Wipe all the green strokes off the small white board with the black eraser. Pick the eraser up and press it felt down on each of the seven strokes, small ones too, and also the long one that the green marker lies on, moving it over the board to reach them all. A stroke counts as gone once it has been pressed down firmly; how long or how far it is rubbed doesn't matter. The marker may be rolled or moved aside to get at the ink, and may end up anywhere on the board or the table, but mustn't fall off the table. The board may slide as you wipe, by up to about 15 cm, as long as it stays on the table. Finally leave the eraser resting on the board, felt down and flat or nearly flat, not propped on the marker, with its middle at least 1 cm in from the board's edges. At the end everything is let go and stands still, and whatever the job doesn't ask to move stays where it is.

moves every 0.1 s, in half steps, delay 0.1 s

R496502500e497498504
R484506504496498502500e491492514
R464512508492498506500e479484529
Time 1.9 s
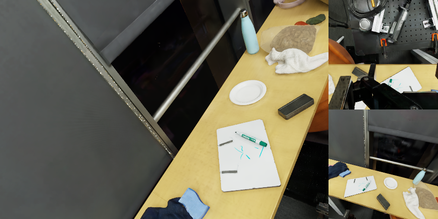C536 R570545339511599491437500422089e644478259

R438520515487496509500e465474548
R410530523482496514500e446464569
R390540531477496517500e428458590
R372552541474496516500e407456606
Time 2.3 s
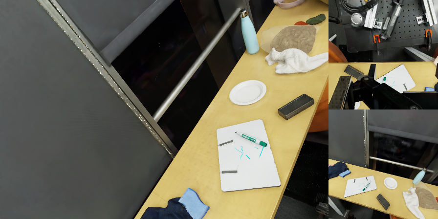C536 R562548340506599486438493422089e640476264

R358566548473498517500e387460619
R348580556472500515500e365466626
R341598564474504514500e348478631
R339616572477506512500e331494630
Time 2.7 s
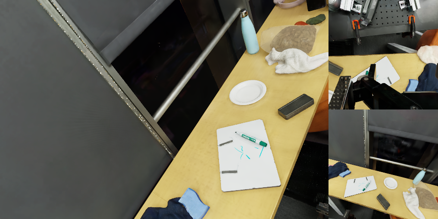C536 R540560346496596472439475425089e624471280

R342636577482510509500e317512624
R347656583488512507500e308532616
R356674588493514504500e303554607
R370692592498514501500e299574595
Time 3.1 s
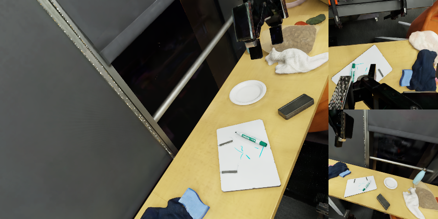C536 R518581355489593465435466432089e600473296

R387702594505514497500e299594578
R404710596512512493500e305612559
R423712598518510491500e314626542
R439708598524508490500e329638528
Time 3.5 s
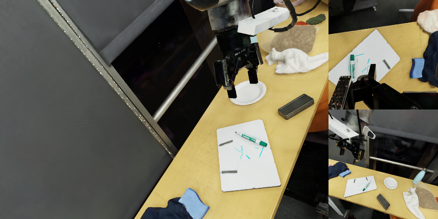C536 R506608365488594467429468437089e577483305

R456700596527506488500e345644515
R470688593530504489500e363646503
R481670587532500488500e383644492
R490652583533498489500e399638486
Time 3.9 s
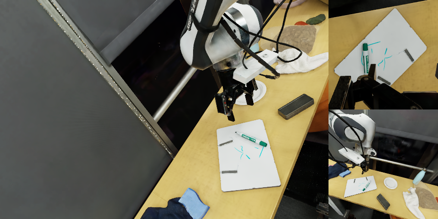C536 R500638376492597478424480438089e555502308

R493630576531494490500e418628482
R497608567529494491500e435616480
R500586559525492491500e451598481
R499562548521494493500e464578483
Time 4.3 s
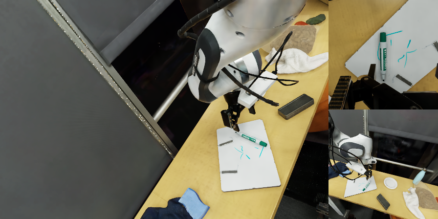C536 R501660385499600493424495436089e543520306

R495538537516494496500e477554487
R493518526511496499500e486530491
R494504519505496502500
R494496514
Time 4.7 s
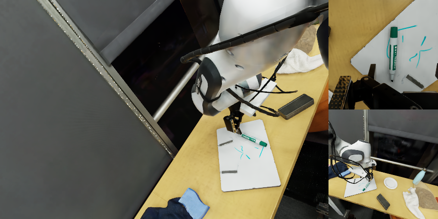C536 R501665388501600498425500434089e539527305

R495494512
R496494509
R497496506
R498498505
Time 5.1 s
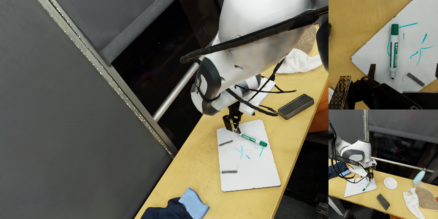C536 R501665389501600499425500434089e539528305

hold
hold
hold
hold
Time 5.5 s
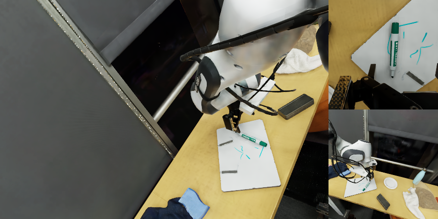C536 R501664390500600499425499433089e539528305

R501528502502502499464
R503556505502504499464
R504580507502506499468
R502596508500508500477
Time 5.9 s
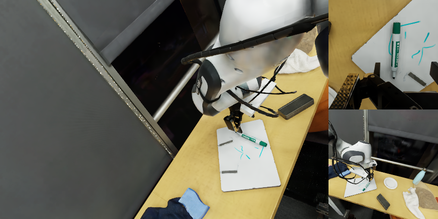C536 R501669390501600500425501434067e539531305

R498576508498506501487
R494568510499506503500
R490558510499506503500
R488552507497506504500
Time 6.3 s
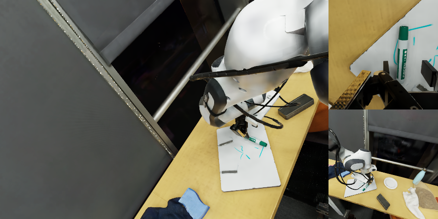C536 R503680391502600501424502435053e538540307

R488542504497506504500
R489538501497506504500
R489532501499506503500
R489528501499506503500
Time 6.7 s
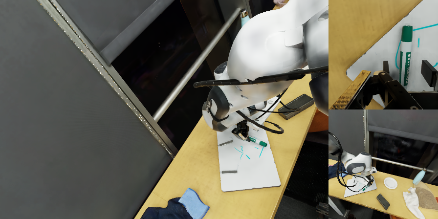C536 R503686392501600501424501435053e538544309

R490526498499506503500
R490526498497506504500
R493526499497508504500
R493524499497508504500
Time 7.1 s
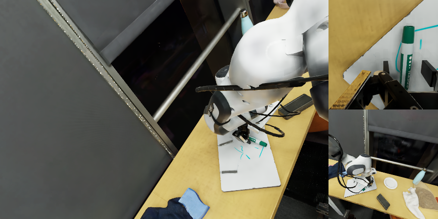C536 R502689391501600501424501434053e538547310

R493518499497508504500
R491512500499506503500
R490508498498506501500
R490504498496506502500
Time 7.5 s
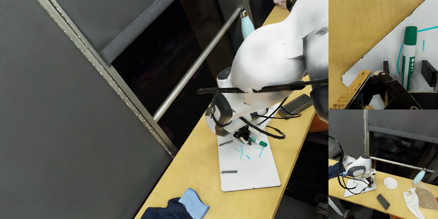C536 R502691392501600501424501435053e538549310

R492504498496506502500
R496504497496508502500
R498504496498506501500
hold
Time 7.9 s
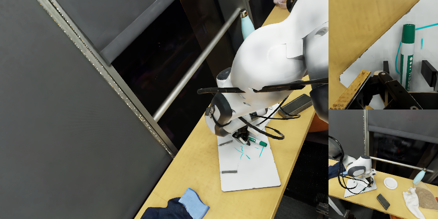C536 R501691392500600501423500436053e538549311

hold
hold
hold
hold
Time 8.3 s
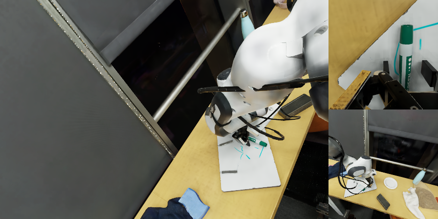C536 R501692391500600500422500437053e538549311

hold
hold
hold
hold
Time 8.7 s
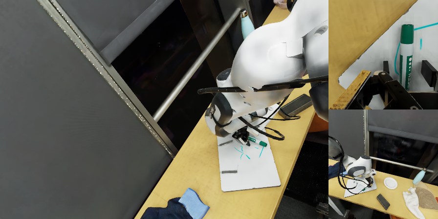C536 R501692392500600500423500437053e538549311

R502498499498500501460
R502498499498500501460
R502498499498500501460
R499496498500500500460
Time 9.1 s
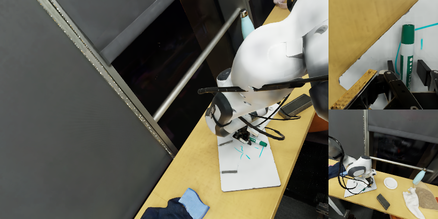C536 R502692392500600500422500437032e538549312

R499496498500500500469
R498496496500500500478
R499498498500500500483
R501498497500500500483
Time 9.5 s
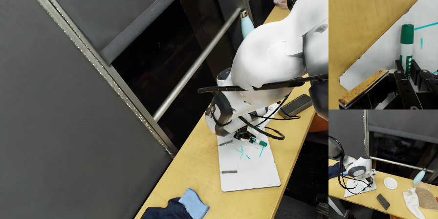C536 R501691392500600500422500437017e538549312

R501498497500500500483
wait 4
R504476500500504500490
R506452499499510498490
R525440505499524498490
R543436509499538498490
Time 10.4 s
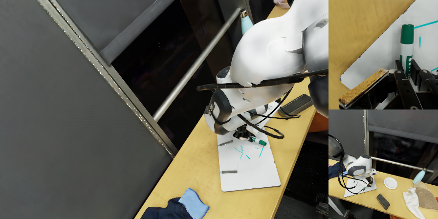C536 R501688392499600501420500440017e539546312

R565454511499546498490
R578472511497552499490
R581488511497554499490
R580496514498556501490
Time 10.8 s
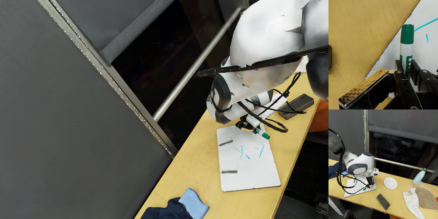C536 R510683394500600500410500457017e539540312

R576500519498556501490
R571502523501554502490
R548500522501540502490
R533512519502530504490
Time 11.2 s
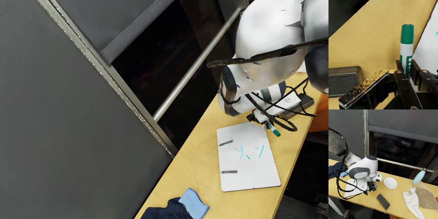C536 R523684396502600499401502484017e540539313

R518522517502524504490
R514528518502520504490
R511532517504516503490
R505536518504512503490
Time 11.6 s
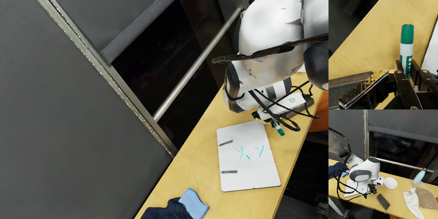C536 R526685396501600498400501493017e540540314

R500536518504508503490
R494536519504506503490
R489536522505504504490
R488536524505504504490
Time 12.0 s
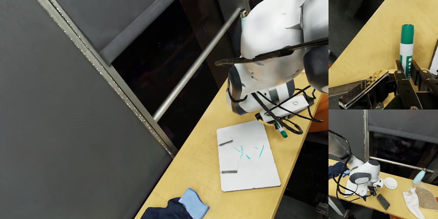C536 R528688396502600498400502495017e540541315

R488536524505504504490
R488530524505504504490
R488526524505504504490
R488520524504502503490
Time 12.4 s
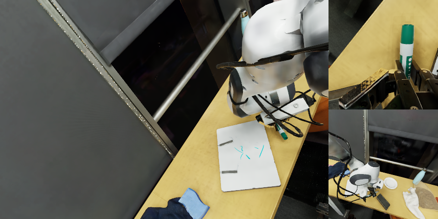C536 R528691396502600498400501496017e540543316

R488518524
R490516524
R492516523
R494514519
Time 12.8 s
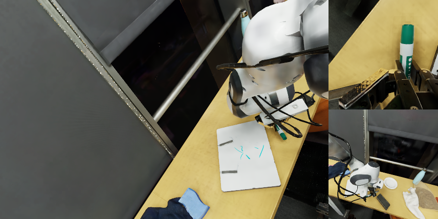C536 R527692396501600499400501496017e540545316

R497512515
R498506510
R498500505
hold
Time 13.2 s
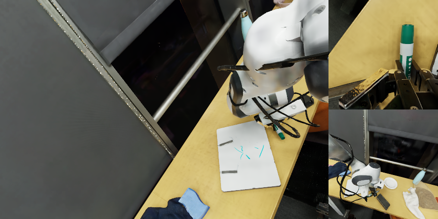C536 R527693399500600500400500497017e541547317

hold
R503500496
R503500496
R503500496
R503500496
R503500496
R503500496
R503500496
R503500496500500500519
R503500496500500500519
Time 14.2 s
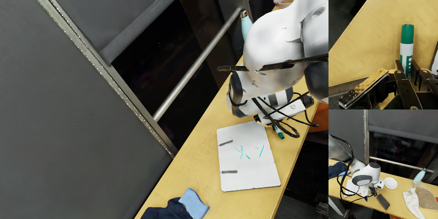C536 R527693399500600500400500497017e541547317

R503500496500500500519
R500498496500500500510
R498498496
R498496496
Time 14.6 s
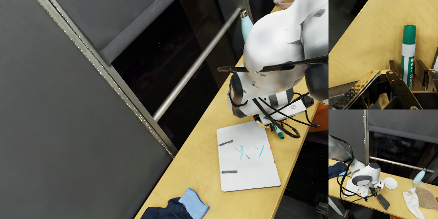C536 R527694399500600500400500497035e541548316

R501496497
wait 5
R501472497
R502448499
R500440500500482500500
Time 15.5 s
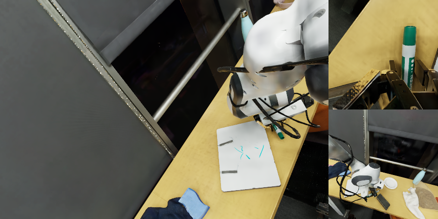C536 R527693399501600500400501497035e540547316

R497438499498466501500
R501444497496452502540
R508452498496446500540
R515456503496444500540
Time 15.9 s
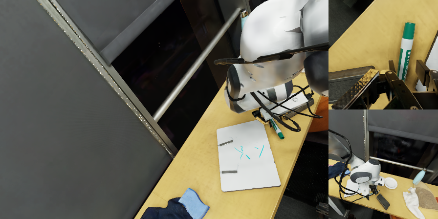C536 R527686399500600502401501483042e540541315

R517460507496442500540
R519464510496442500533
R521466514496442502524
R524470519496440502515
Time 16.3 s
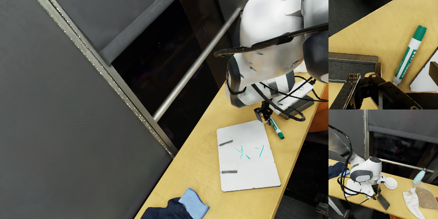C536 R530682400501600501409501458078e541537315

R525474521496440502506
R525478521496440502500
R522482520496442502500
R520486521497442504500
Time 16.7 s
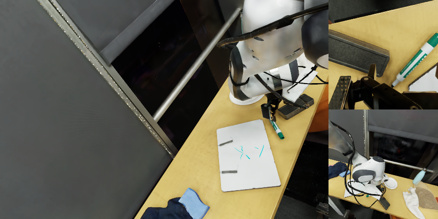C536 R536679403502600501427502432089e543534318

R520488521497442504500
R519490524497442504500
R520490525500440504500
R519490528500440504500
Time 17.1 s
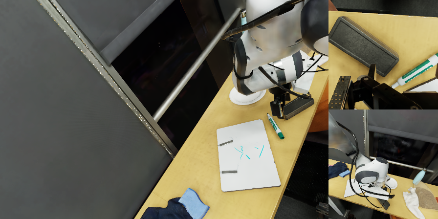C536 R540679404502600499445500417089e545533321

R519490528502440504500
R519490528502442504500
R519490528502442504500
R519492528500442504500
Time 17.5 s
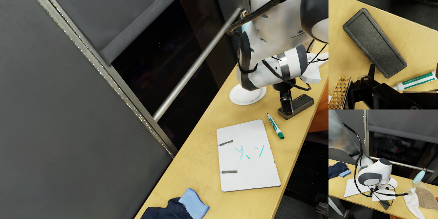C536 R545679407502600499473500404089e548532325

R519494528500442504500
R519496531502442504500
R519498531502442504500
R514502531502442504500
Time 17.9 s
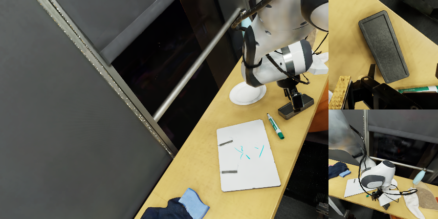C536 R549680409502600499497499400089e551532329

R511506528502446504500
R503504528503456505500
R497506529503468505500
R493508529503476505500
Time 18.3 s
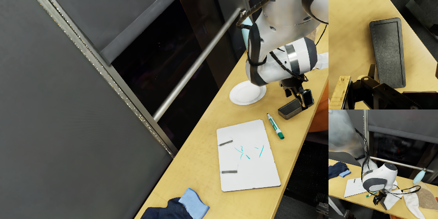C536 R552682410502600499520498402089e553532332

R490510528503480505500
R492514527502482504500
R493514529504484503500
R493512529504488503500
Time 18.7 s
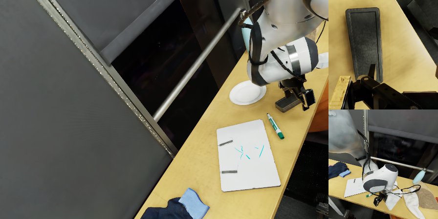C536 R552683409501600498527498404089e554532333

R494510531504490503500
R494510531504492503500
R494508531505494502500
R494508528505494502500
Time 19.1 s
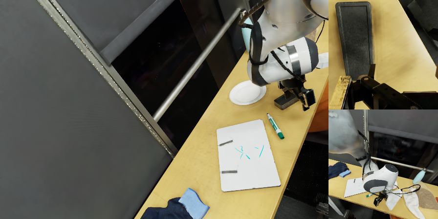C536 R552683410501600498529498404089e555533334

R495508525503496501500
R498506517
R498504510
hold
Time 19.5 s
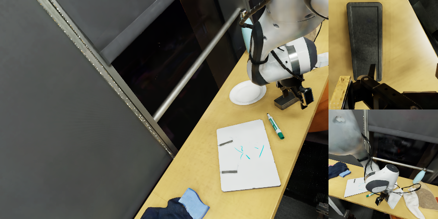C536 R552684414500600500531500405089e556534335

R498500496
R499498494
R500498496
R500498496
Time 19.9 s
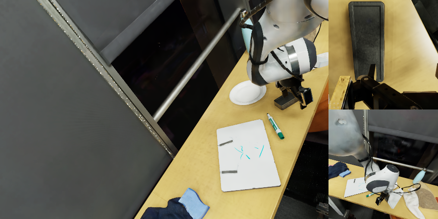C536 R551685414500600500532500405089e556535336

R501498497
R501498497
R501498497
R501498497
R501498497
R503498519
R506498542
R509498563500504500500
R511502576498506501500
R511506562498506501500
R509516554
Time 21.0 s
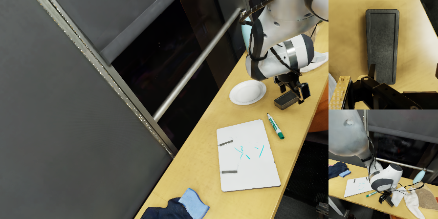C536 R553683422500600501531501405089e558537338

R506524545
R504528541
R502526533
R501526522
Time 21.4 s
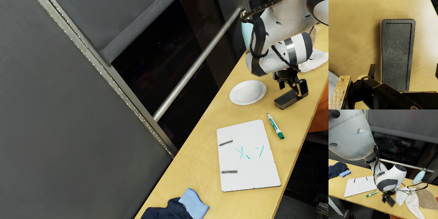C536 R553685427500600501531501405089e559541341

R500526513
R500526509
R499526507
R499526507
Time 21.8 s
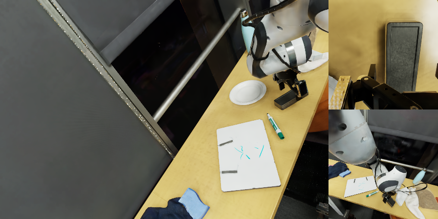C536 R554688428500600501531501405089e560544342

R499526507
R499522507
R497516506
R497510506
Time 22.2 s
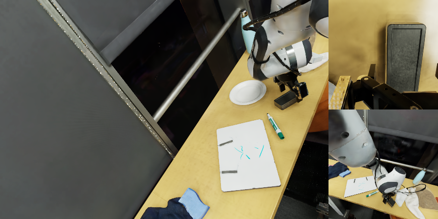C536 R554691429501600501531500405089e560547342

R496508505
R496506505
R497506504
R497506504
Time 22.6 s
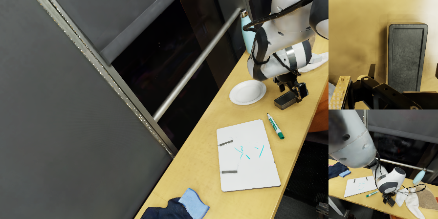C536 R554691429501600501531500405089e560548342

R498504501
hold
hold
hold
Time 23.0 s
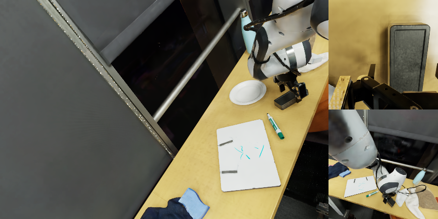C536 R554692429500600500530500404089e561548343

hold
hold
hold
hold
R502498499500500500460
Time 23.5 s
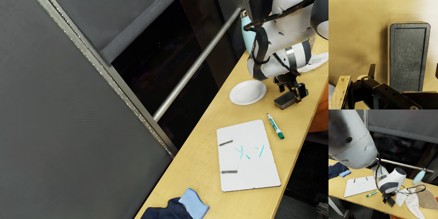C536 R553692429500600500530500405089e561548343

R502498499500500500460
R502498499500500500460
R502498499500500500460
R502498499500500500460
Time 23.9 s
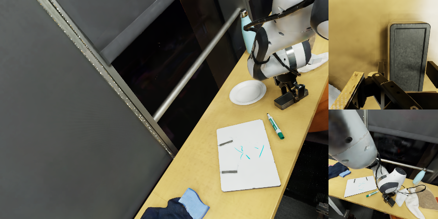C536 R553692429500600500530500405057e561548343

R500498500500500500460
R502500499500500500460
R502500499500500500460
R502500499500500500460
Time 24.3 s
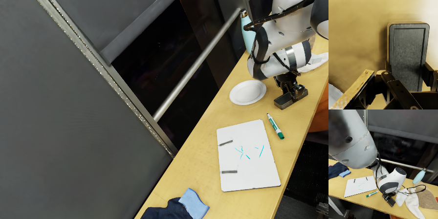C536 R553692429500600500530500405047e561548343

R501500497500500500460
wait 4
R501474497
R501448497
R494424494
R490406490
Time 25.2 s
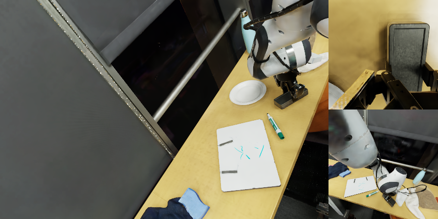C536 R553690430500600500529500404047e561546343

R486406482
R484416474
R490438473
R497456477
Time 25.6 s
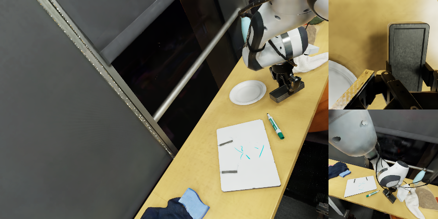C536 R550678429498600500530501405047e560538340

R504472482
R508482489
R508484494
R507486496
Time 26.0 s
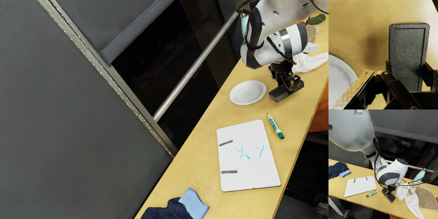C536 R550677427498600500530500405047e559535339

R504484498
R501486497
R498488496
R499494498
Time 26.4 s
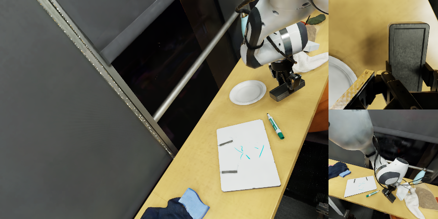C536 R550675427500600500530500405047e558534338

hold
hold
hold
hold
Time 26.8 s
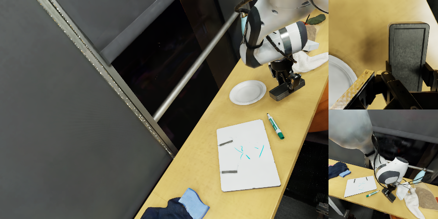C536 R551674427500600500530500405047e558533338

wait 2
R488504495500502500490e496502497
R460508476500508500490e483502484
R417512447500514500490e465502464
R371520410500522500490e445502439
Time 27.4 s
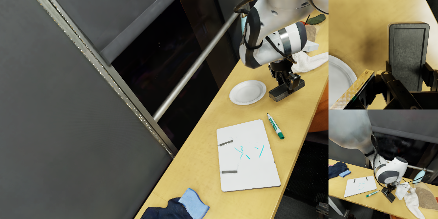C536 R547675425500600499526499404047e556533335

R338526373501530502490e430502415
R323528347503536501490e422502396
R328530331504538500490e425502384
R344528327505540502490e433502382
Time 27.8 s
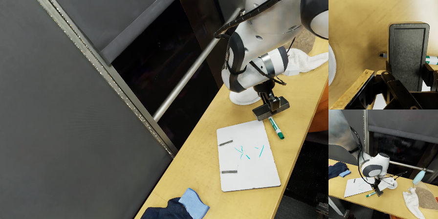C536 R525677406501600497514497401047e548533325

R368528332507540501490e443502385
R396524351508538502490e457502398
R425518384508532502490e470502418
R454514427506524503490e483502446
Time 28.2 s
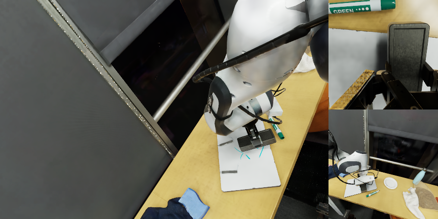C536 R503681378502600497496497400047e539533308

R480508470505516504490e491502475
R496504500505510504490
R503502514505508504490
R502502517505506504490
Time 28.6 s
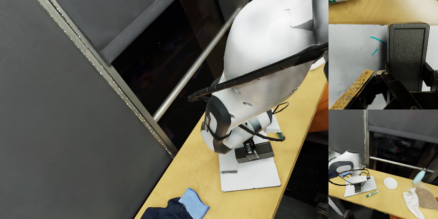C536 R499682370502600498489498401047e537533301

R499502514505504504490
R497504511506504506490
R498504510505502504490
R498504505
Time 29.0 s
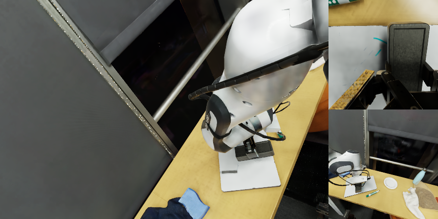C536 R499682372501600500486500401047e537533301

R498504501
R497504499
R497504499
R499504498
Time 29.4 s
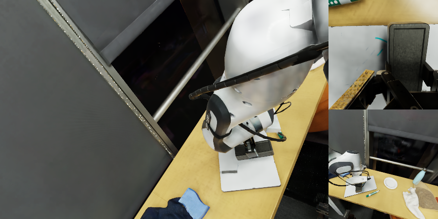C536 R499682372500600500486500401047e537533301

hold
hold
hold
hold
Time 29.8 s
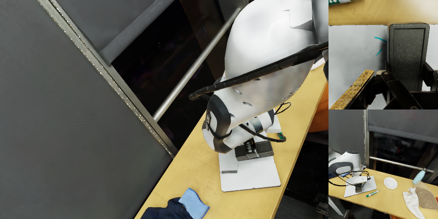C536 R499682372500600500487500401047e537534302

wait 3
R498522501
R498542501
R496552502
R496552505
R493548508
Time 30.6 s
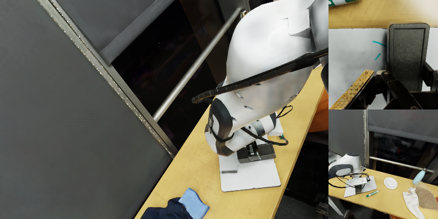C536 R500688371501600500487500401047e537536303

R490542507
R490528519
R493524529
R497524540
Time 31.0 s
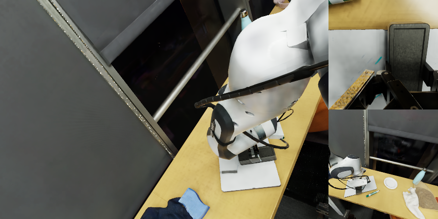C536 R499690372500600500487500401047e536539304

R501524549
R506524554
R509524556
R511522555
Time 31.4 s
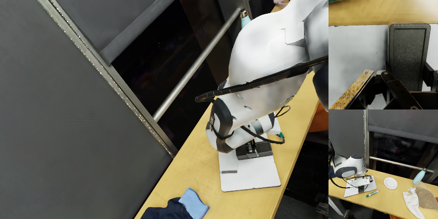C536 R499690378498600501486501401047e537541307

R513522554497498495490
R515522553496496493490
R516522551496496493490
R515520537496496493490
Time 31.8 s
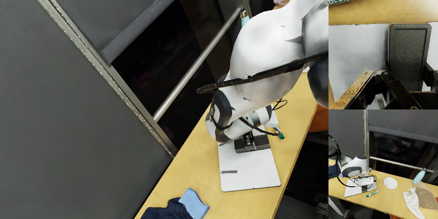C536 R499690386497600501485501401047e539544311

R514520531496496493490
R514520526498494492490
R515520524497494490490
R513520520497494490490
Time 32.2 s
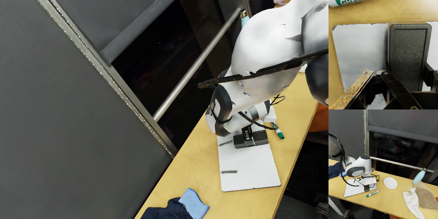C536 R500691392496600501485501401047e540546315

R514510513497496490490
R514498509497496490490
R513500502497496490490
R512500501496496493490
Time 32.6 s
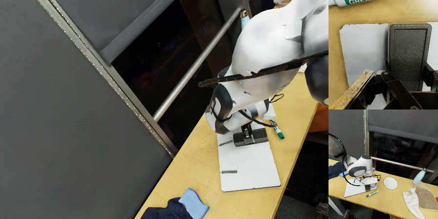C536 R500690393497600501486501401047e540547315

R508500498496498493490
R508500498496498493490
R508500498496498493490
R508500498496498493490
R506500499496498493490
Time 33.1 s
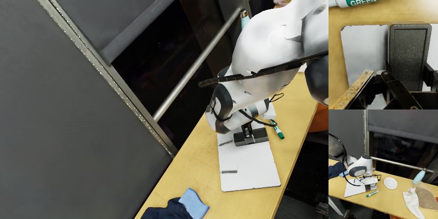C536 R501690393497600501487500401047e540547315

hold
hold
hold
hold
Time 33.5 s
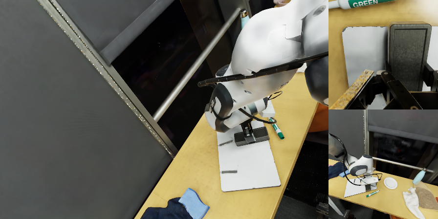C536 R501690394500600499488499401047e540547316

hold
hold
hold
hold
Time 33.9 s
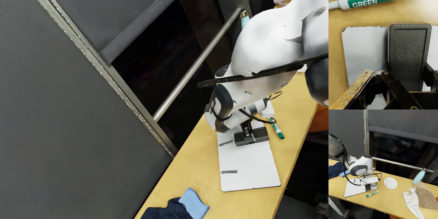C536 R501690393500600499487499401047e540547315

hold
hold
hold
R502502499500500500528
R502502499500500500528
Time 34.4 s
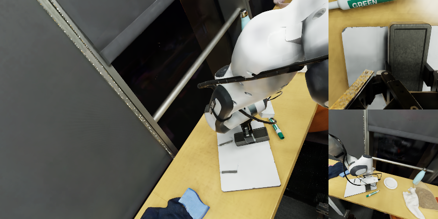C536 R501690393500600499487499401047e540548315

R500502500501500502528
R497498499501500502521
R492490502502500504512
R488486504
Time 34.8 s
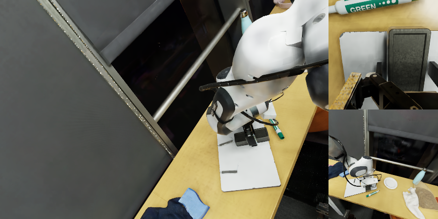C536 R503692393501600499487499401074e540549315

R490488503
R495488503
R500490500
R501492497
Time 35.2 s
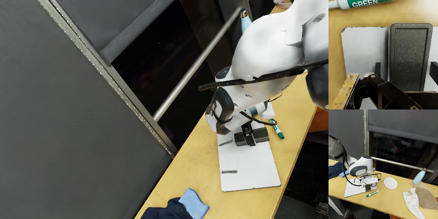C536 R501691394501600500488500401075e540549315

R503494496
R504496495
R506498494
R503474494
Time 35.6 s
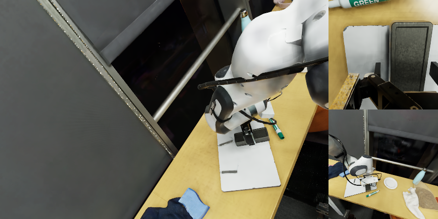C536 R501690394500600500487500401075e540547315

R502452495
R497430495
R500414496
R504410495
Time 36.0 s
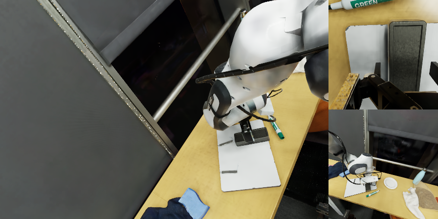C536 R501685394499600501485500401075e540543314

R510410493498496496500
R513424491497494495500
R515434490494494494500
R516454492494492494500
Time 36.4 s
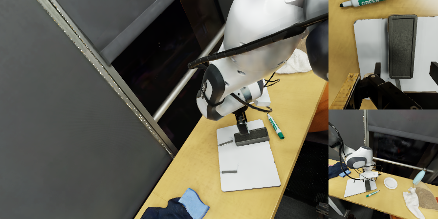C536 R499672394497600502484501401075e540533311

R515468494496492493500
R514482497496492493500
R512490498496494493500
R511494499496494493500
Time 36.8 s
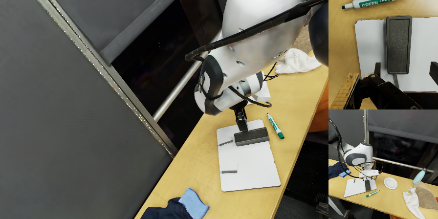C536 R500669393497600501484501401075e541530310

R509494500496494493500
R507494501499494494500
R507494501499494494500
R505494502499494494500
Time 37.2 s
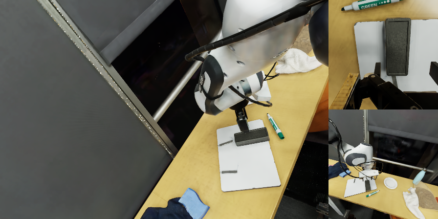C536 R501668393498600500485500401075e541529310

R503496501
hold
R497502504
R496502505
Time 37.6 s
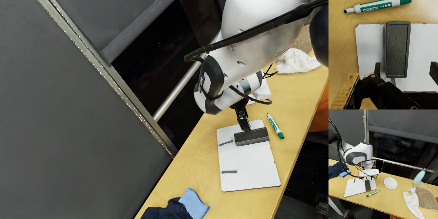C536 R502668393501600500487500401075e541529310

R496502505
R496502505
R497504504
R497504504
R499504503
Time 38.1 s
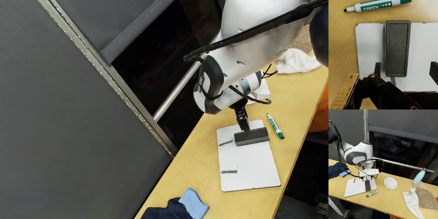C536 R501667393501600500488500401075e541529310

R499504503
R499504503
R501504502
R501504502
R501504502
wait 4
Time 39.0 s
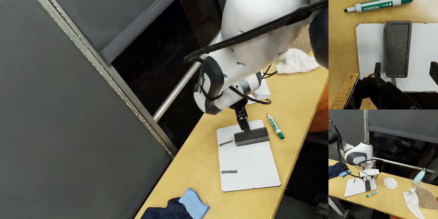C536 R502668393501600500488500401075e540530310

hold
hold
hold
hold
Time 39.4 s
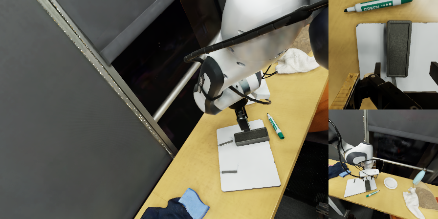C536 R501668393501600500487500401075e540530310

done
